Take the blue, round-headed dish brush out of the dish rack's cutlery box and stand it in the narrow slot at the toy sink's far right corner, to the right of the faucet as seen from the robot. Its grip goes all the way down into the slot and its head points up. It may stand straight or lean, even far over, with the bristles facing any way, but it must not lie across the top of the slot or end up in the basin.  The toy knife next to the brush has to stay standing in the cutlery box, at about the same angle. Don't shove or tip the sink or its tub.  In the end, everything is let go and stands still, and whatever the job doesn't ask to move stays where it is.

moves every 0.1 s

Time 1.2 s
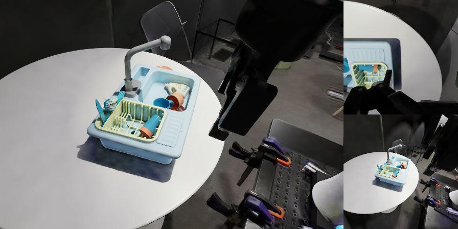C544 R524551302486599507473503404085e650463286

R495503506499504501472
R490507512498508502472
R481513522496515503475
R474518530495521504484
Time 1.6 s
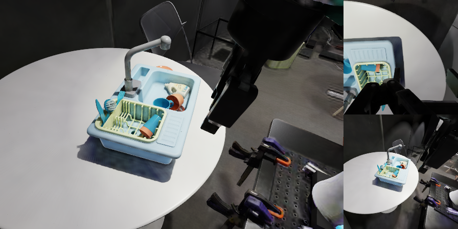C544 R521553305484598507465501406060e648462286

R478516524495518503493
R475517525494519503500
R472516525493521503500
R476510520495517503500
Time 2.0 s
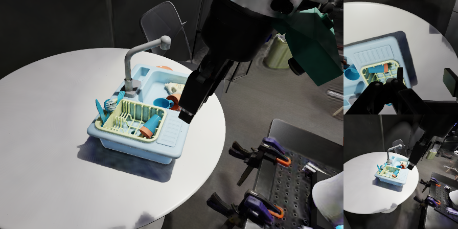C544 R516558312482598506451496413057e641460287

R473512523494519503500
R470513526494521504500
R474510520495517503500
R472512523494519503500
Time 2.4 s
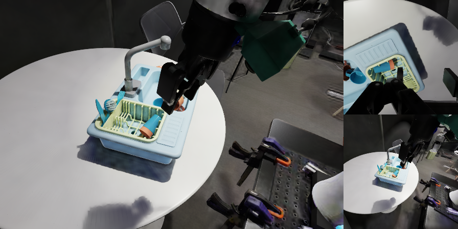C544 R510563320480598505435490424057e631458290

R469514525493521504500
R474510520494517504500
R472513524494518504500
R469515526494521504500
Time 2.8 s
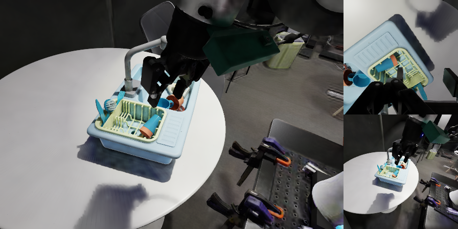C544 R503567327477597504424484437057e623457294

R474511521495517503500
R471513524494519503500
R468515526494521504500
R473511521495517503500
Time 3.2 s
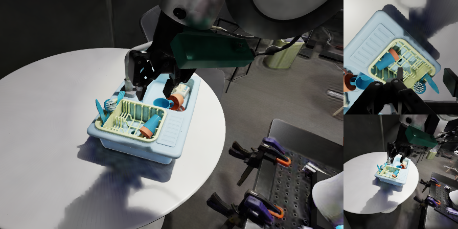C544 R497571334474597503414479453057e615457298

R471514524495518503500
R469515527494520503500
R474511522496517503500
R472514526496518503500
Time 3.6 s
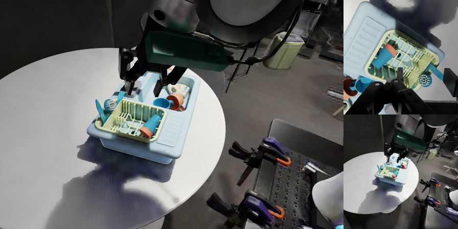C544 R491575341472596503408474470057e607458304

R469516529495520504500
R474512523496516503500
R473513525496517503500
R474512525496517503500
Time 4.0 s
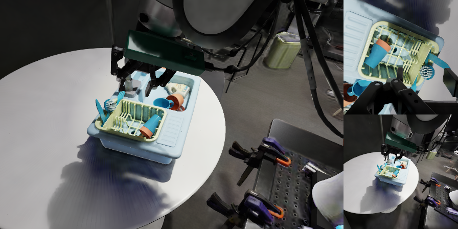C544 R485579347469595504406470487057e600460309

R475511525496517503500
R480508520497512502500
R482508518498510502500
R484506516498509502500
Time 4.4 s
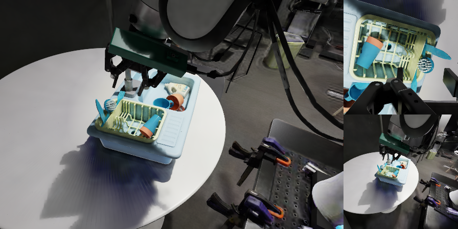C544 R481582352468595505405468498057e595462313

R485505515498509501500
R487504514498509501500
R487504513499508501500
R488504512499507501500
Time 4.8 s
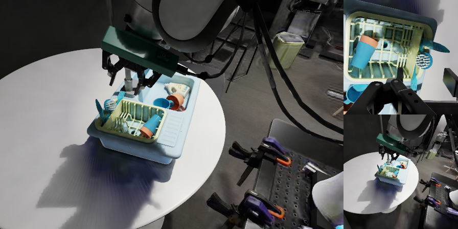C544 R478583355467594505406467506057e592464315

R488504511499506501500
R488504510499506501500
R490502508500505501500
R492501506500504501500
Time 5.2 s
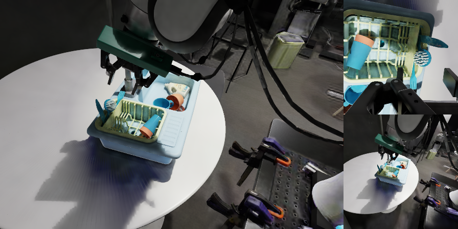C544 R476585357467594506406466511057e590465317

R493500504
R494499503
R495499503
R495499503
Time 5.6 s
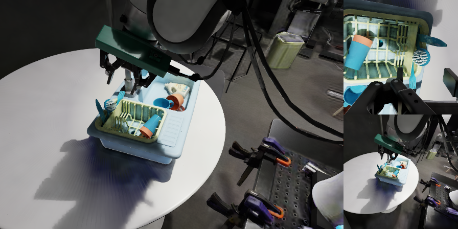C544 R475585358467594506407466512057e590465318

R496499502
R497500501
hold
hold
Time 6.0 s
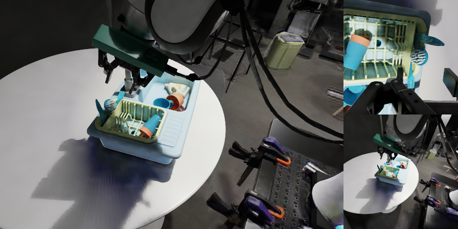C544 R474585358466594507407466513057e589466318

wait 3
R497509502
R493518503
R488529505
R485535506
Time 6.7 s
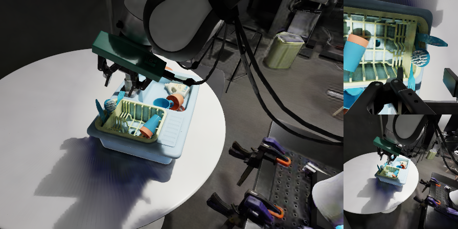C544 R473589359466594507407466513057e586467320

R486531505
R486528504
R488522504
R489518503
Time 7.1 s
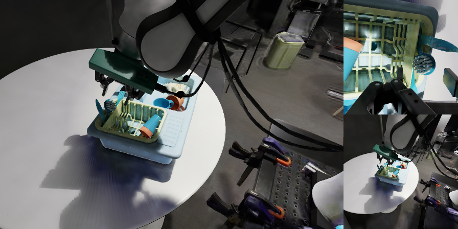C544 R470598360467594507407466513057e580472323

R492513502
R493511502
R494509501
R495509501
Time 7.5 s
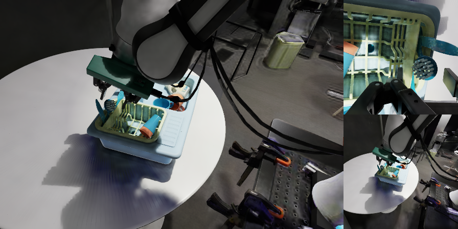C544 R468602360467594507407466513057e577474324

R495509501
R495509502
R496509502
R497506502
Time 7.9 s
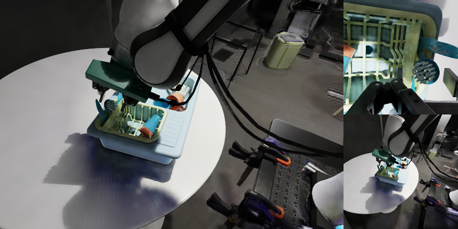C544 R467604360467594507407466513057e576476325

R498503501
R498501501
hold
hold
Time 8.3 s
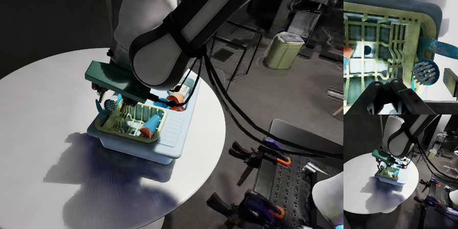C544 R467605361466594507407466513057e575477325

hold
hold
hold
R501500500500501500460
R501500499500501500460
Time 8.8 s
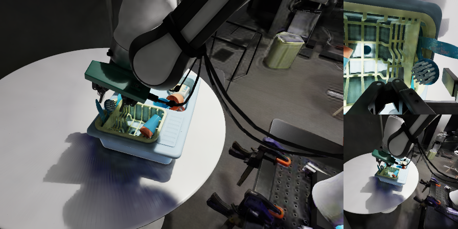C544 R467605361466594507407466513049e575477325

R500500499500500500460
R500500499500500500460
R501500500500500500464
R501500500500500500465
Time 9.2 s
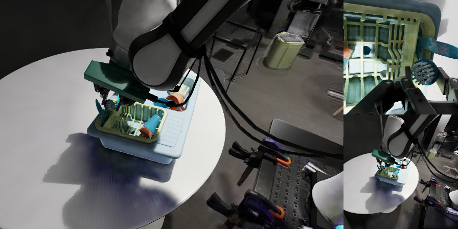C544 R466605361466594507407466514036e575477325

R501500500500500500465
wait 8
R502498501501497499490
R502496502502493499490
R502494504504489499490
R503491507505486499490
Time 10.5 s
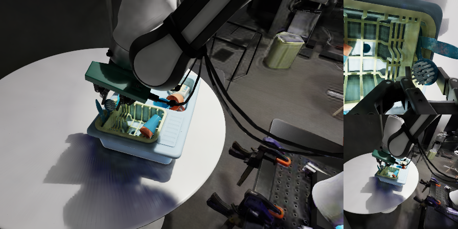C544 R466604361466594507406466509036e575476325

R504488509504486499490
R505484511504487499490
R506479512503490499490
R507476512502492498490
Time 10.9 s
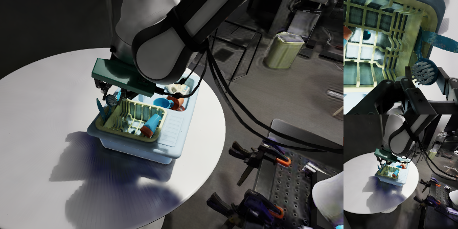C544 R467602364465593508406465499036e577476327

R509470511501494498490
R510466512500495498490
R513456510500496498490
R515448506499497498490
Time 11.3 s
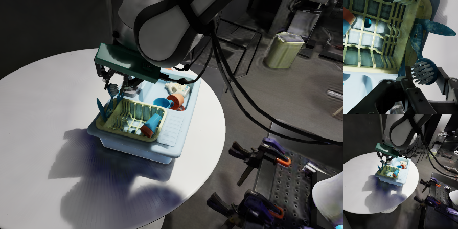C544 R468594368465593509406465496032e581472326

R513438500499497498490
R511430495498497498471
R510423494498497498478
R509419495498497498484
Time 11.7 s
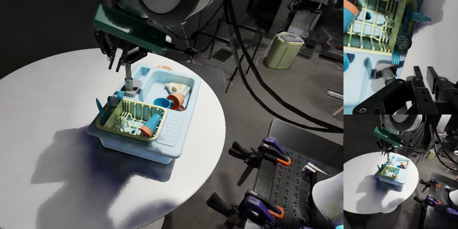C544 R470575370466593509406466497008e588467321

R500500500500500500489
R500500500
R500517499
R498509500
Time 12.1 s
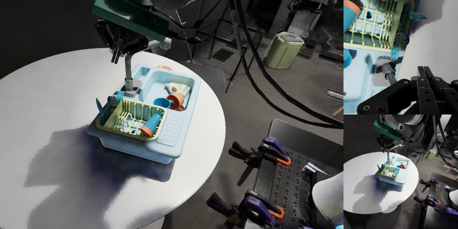C544 R470572370466594509406466497001e591465319

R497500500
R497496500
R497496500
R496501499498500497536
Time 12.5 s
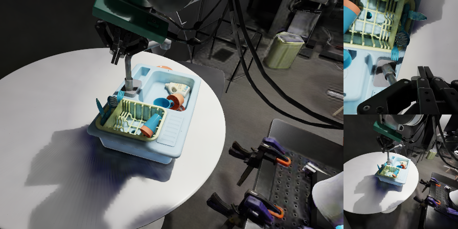C544 R470573370466593509406466497002e590466320

R495505497497500493536
R493514495493501486533
R491521494490501480525
R487526495488502477516
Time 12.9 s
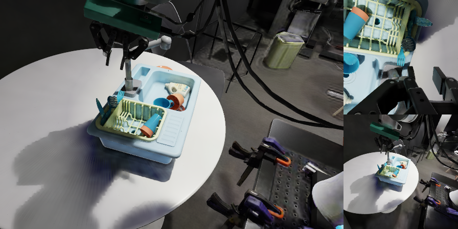C544 R471575368478597504402478499033e586468322

R484529497488502477507
R483531499488502476500
R482533500488502476500
R483531502488502477500
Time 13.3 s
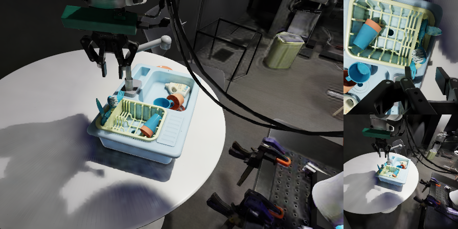C544 R469583366501600493400501502037e574479329

R483529504489502480500
R484525505491501482500
R487516504494501488500
R488512503495501490500
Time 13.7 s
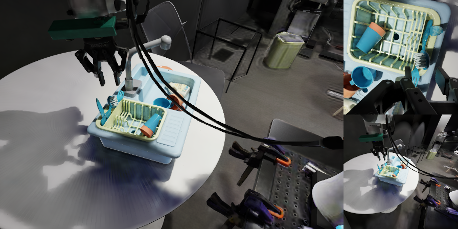C544 R467590367515598486401516503037e564492334

R490509501495501491500
R493507501495500491500
R493508501495500492500
R493510501495500492500
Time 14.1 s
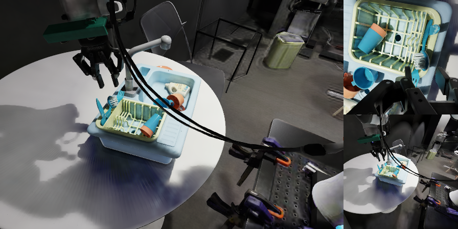C544 R466593368524595481403525503037e557503336

R493511501495500492500
R493509501496500494500
R493506500498500496500
R495504499
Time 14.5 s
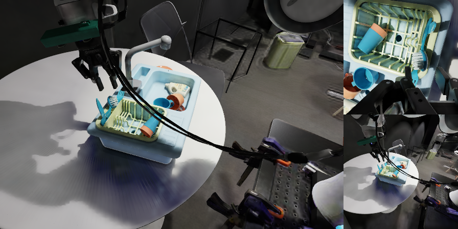C544 R464596369529593479405530503037e553515337

R497500498
R499498497
R500497497
R500498498
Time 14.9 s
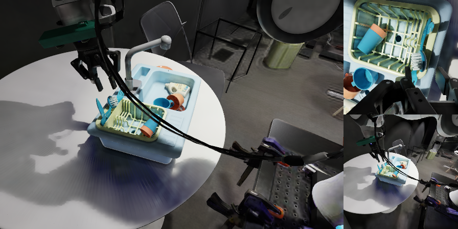C544 R464595368530593479405531502037e552518336

hold
hold
hold
hold
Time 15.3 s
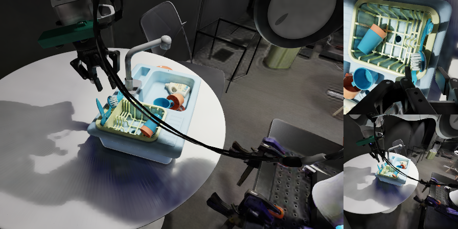C544 R464595368530593479405531502037e551519336

hold
hold
R501502498499499499500
R502505498
R501508497499498498500
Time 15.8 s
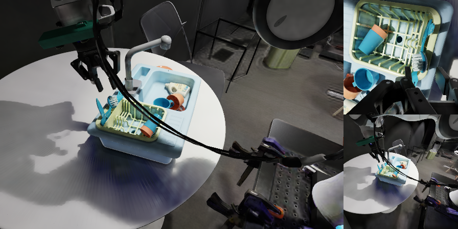C544 R464596368531593478405532502037e551520336

R501508498499498498500e495519498
R501509498499497498500
R500510499500497498500
R500510499500497499500
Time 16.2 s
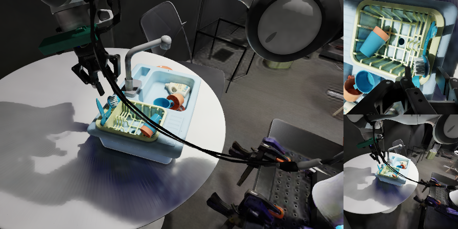C544 R465598367534591478406535501037e550524336

R500508501500497500500e496517498
R501507502500497500500e498513499
R502507503500496500500e498510500
R502507502500496500500e498509499
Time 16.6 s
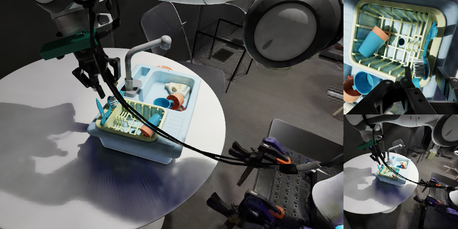C544 R466600366535591479407536501037e549526335

R502509500499496500500e499505500
R503510500499496500500e500501500
R503510500499496500500e500499500
R503510500499496500500e501496500
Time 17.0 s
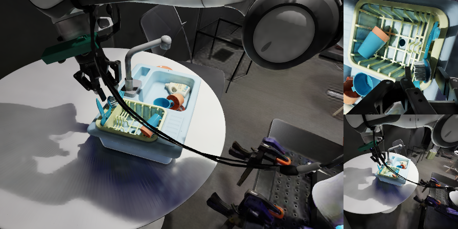C544 R466602366537591478407537500037e549527335

R503511500499496500500
R503510500499496500500
R502508501499497501500
R501506502500497501500
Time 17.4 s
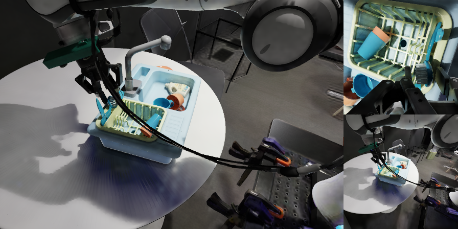C544 R467604365538590478408539499037e549527335

R500504502500497502500
R499503502500497502500
R499502502500497502500e502491501
R500500502500497502500
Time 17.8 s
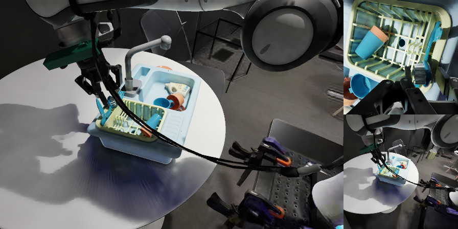C544 R467605365537590479407538498037e549527335

R501500502
R504499501e502492501
R506501500
R506503499e501499501
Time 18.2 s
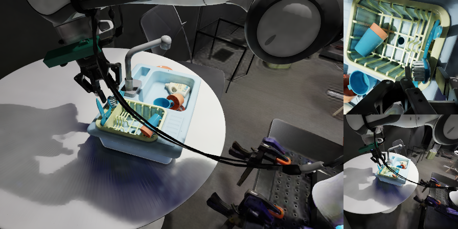C544 R466604366536591480407536497037e549525335

R504504499e500503500
R501503498e499506500
R499502498e498508500
R498500499
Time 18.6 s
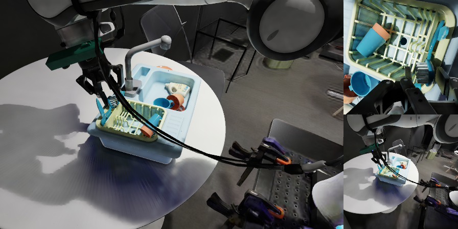C544 R468605366538590480407538496037e550523335

R498500500
Re498508500
Re498508500
Re498508499
Re498508499
Re498508499
Re498508499
Re498508499
Re498508499
Re498508499
Re498508499
Re498508499
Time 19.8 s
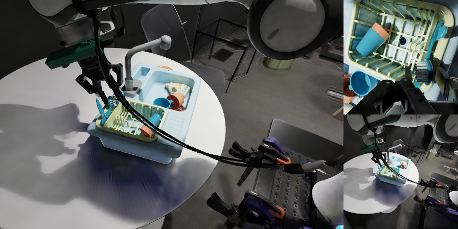C544 R467605366537591479407537496037e550523335

Re498508499
Re498508499
R499502499500501499464e498508499
R500502499500501499464e498507499
R500502498500501499467
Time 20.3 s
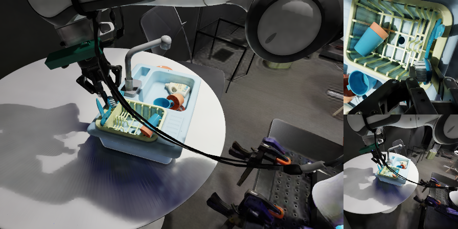C544 R467605366537591480407537496024e550525335

R502501498499500499476
R502500498499500499478
R502500498499500499478
R502500499499500499478
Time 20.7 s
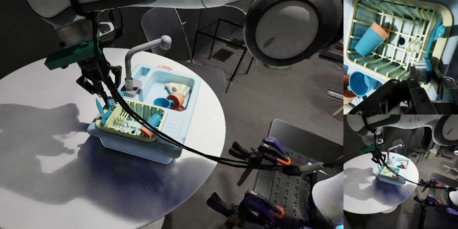C544 R467605366537590479407537497023e549526335

hold
Re501497500
Re501496501
Re501495501
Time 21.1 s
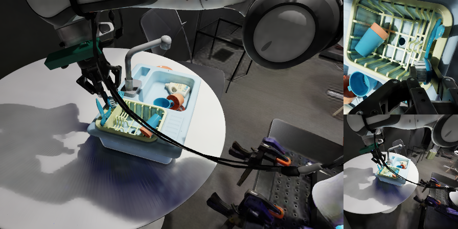C544 R467605366537590479407538497023e549527335

Re501494501
Re501494501
Re501494501
R501498499e501493500
R501495500e501493500
R501491501e502490500
R501487501e502488500
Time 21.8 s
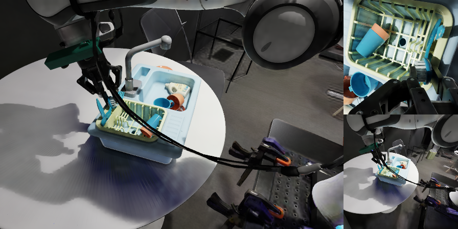C544 R468605366538590478408538497023e549526335

R502480502e504482500
R502473502e505477500
R505463501
R507453501
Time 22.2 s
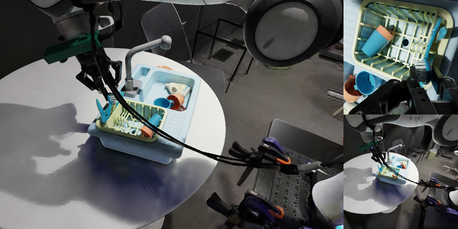C544 R468600365538590478408538497023e550524335

R508441500506501504490
R509432499511502506490e530406488
R511423499516504508490
R515417498519505509490
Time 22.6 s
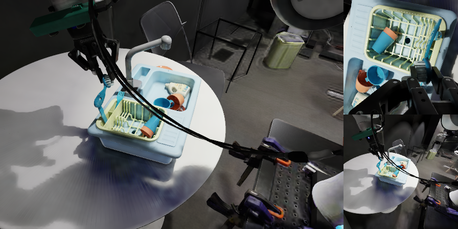C544 R466582365532593484405532501023e554508333

R520417504522505509490
R524420509523505508490
R528432525522505507490
R529442539521505507490
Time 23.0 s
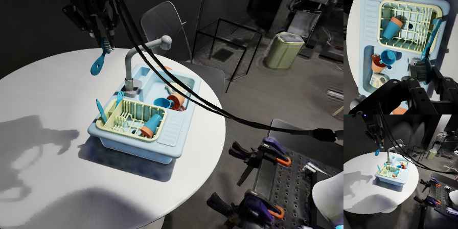C544 R469558369524597501404524512023e563488327

R527462548517504505490
R525478551513503504490
R521489551510502502490
R514496537507500502490
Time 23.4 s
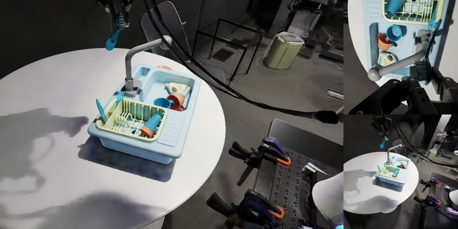C544 R476550382523597510404521519023e569482327

R511498537506499502490
R510498540506497502490
R511498547506497501490
R508498538505497501490
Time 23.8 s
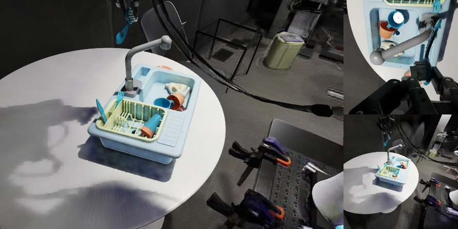C544 R480550392524596513405520522023e570482329

R506499541504497501490
R504499545505496501490
R504498551505496501490
R501498542505496501490
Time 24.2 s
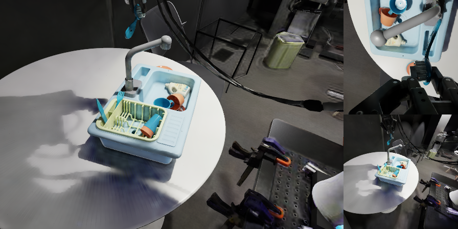C544 R484550402525596514405521523023e570484332

R501501544505496501490
R502504546505497501490
R504506552505497500490
R501504542504496501490
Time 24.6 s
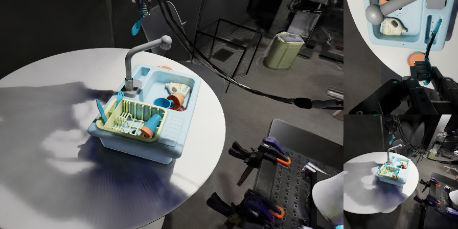C544 R487552413526595516405521524023e568488336

R500511542504496500490
R500518540504496499490
R501523543505496499490
R500532539504496498490
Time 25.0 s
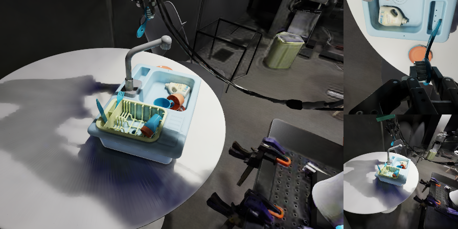C544 R489558422528595517406523525023e566493340

R498539534504496498490
R496542528503496498490
R494544522503496498490
R493544517503496498490
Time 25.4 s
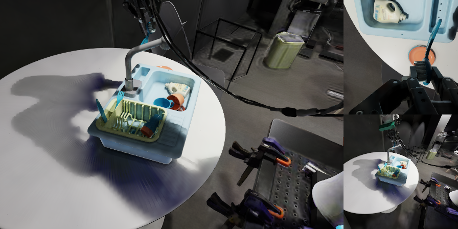C544 R490572426532593516407527525023e564501343

R493541515503496498490
R493529513503496499490
R493523512503497500490
R493518512503497500490
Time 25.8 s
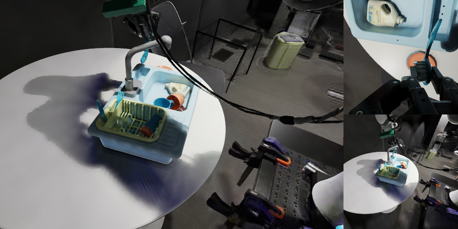C544 R490583427534593516408530523023e561506345

R493516511504497500490
R493514511504497500490
R493512511504497500490
R493509511504498501490
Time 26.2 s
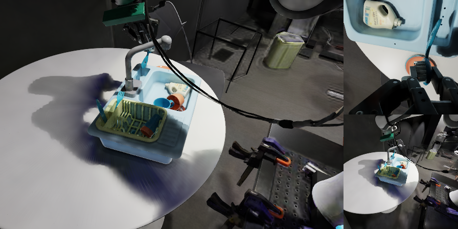C544 R490589427536592515408532523023e560510346

R493507511504498501490
R494506511504498501490
R494506511504498501490
R494506511504498501490
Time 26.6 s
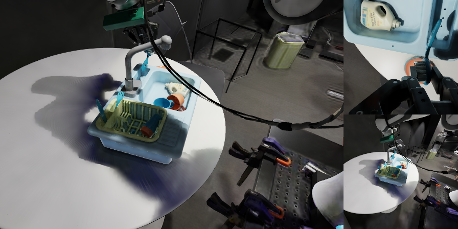C544 R490592427537592515408533523023e559512346

R494504511504498501490
R493501511505498501490
R494498510505498502490
R494497510505498502490
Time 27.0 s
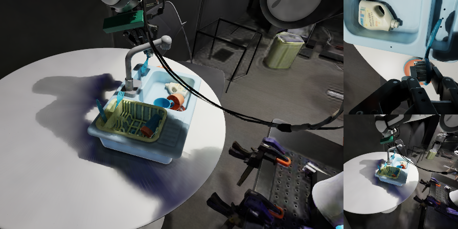C544 R489594427537592515408533522023e559514346

R494496510504498502490
R495496509504498501490
R497497507503499501490
R497498505
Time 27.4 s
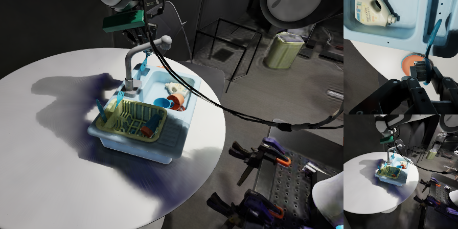C544 R488593429536592518408532522023e559514346

R499499502
R500499501
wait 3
R501502499
R501505498
R501508498
R502510498
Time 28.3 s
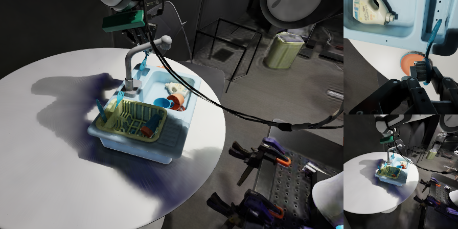C544 R488593430535592519408531522023e559514346

R502513497
R502514497
R502514497
R502512497
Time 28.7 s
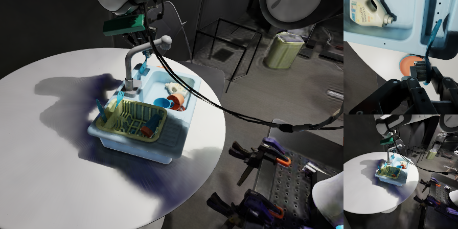C544 R488596430535592519408531522023e559514346

R502512498
R502512498
R502513498
R502511498
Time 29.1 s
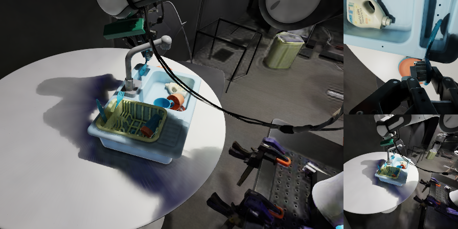C544 R488599429535592519408531522023e559514347

R502511498
R502511499
R502512499
R502513499
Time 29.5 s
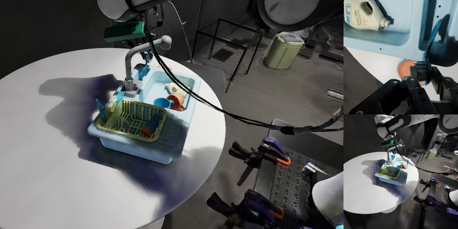C544 R488601429535592519408531522023e559515347

R502514499
R502513499
R502513500
R502513500
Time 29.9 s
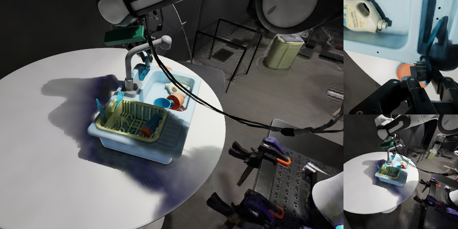C544 R488604429535592519408531522023e559516347

R502513500
R502510500
R500500500
hold
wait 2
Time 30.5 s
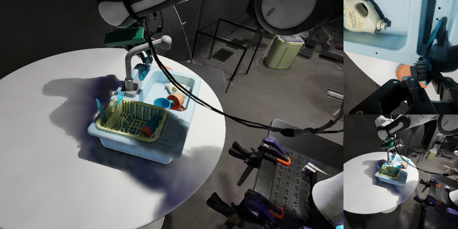C544 R488605429535592519408531522023e558516347

R500500500500500500528
R500500500500500500528
R500500500500500500528
R500500500500500500519
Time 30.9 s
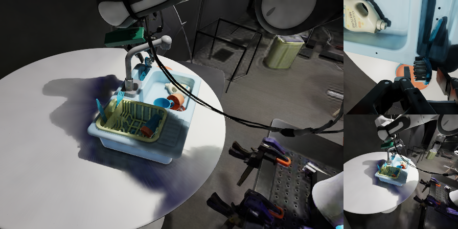C544 R488605429535592519408531522044e558516347

R500500500500500500511
hold
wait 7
R498494498
R496488497
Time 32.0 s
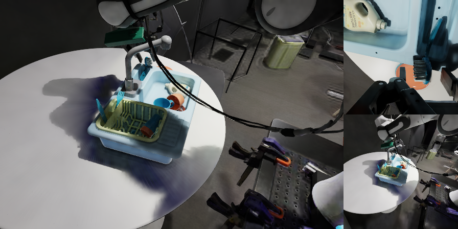C544 R488604429535592519407531522050e558516347

R494478496
R493470494
R498455495
R502443496
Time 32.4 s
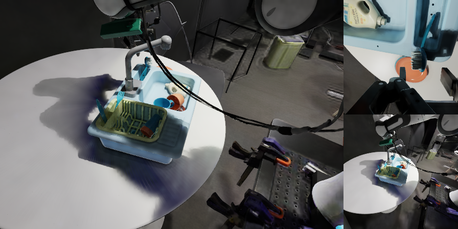C544 R486596430534592520407529524050e558516346

R504454497
R505469497497499498500
R505486496497498498500
R504497495497497498500e500498499
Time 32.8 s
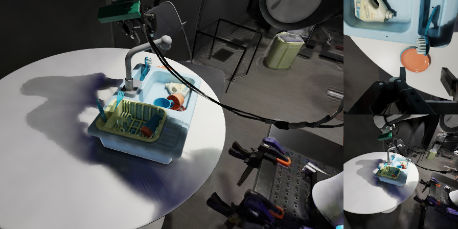C544 R486586430534592521408529525050e559514346

R504501495497497498500
R504501495497497498500
R504501496497498498500
R503501496
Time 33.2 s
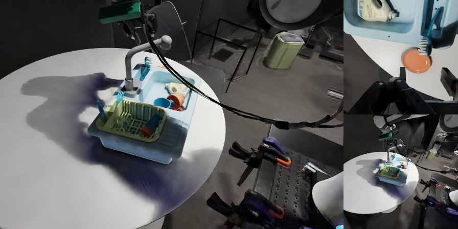C544 R487586429536591520408531523050e559514346

R501500497
R499500498
hold
hold
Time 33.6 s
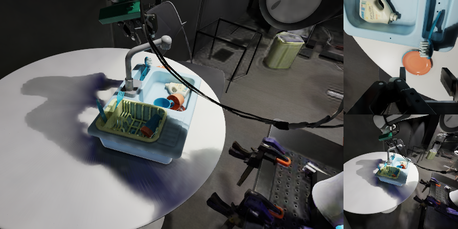C544 R487587429536591519408532522050e559514346

hold
hold
hold
hold
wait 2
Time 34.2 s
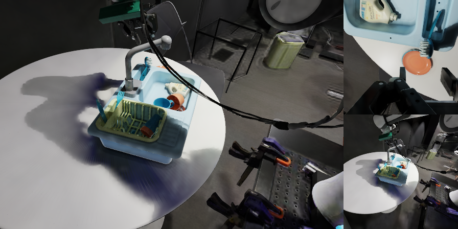C544 R487586429536591519408532522050e558514346

hold
hold
hold
hold
hold
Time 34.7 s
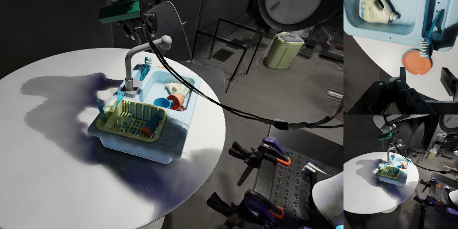C544 R487586429536591519408531522050e558514346

hold
hold
hold
hold
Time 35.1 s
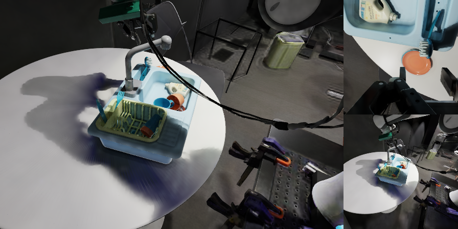C544 R487587429536591519408531522050e558514346

done
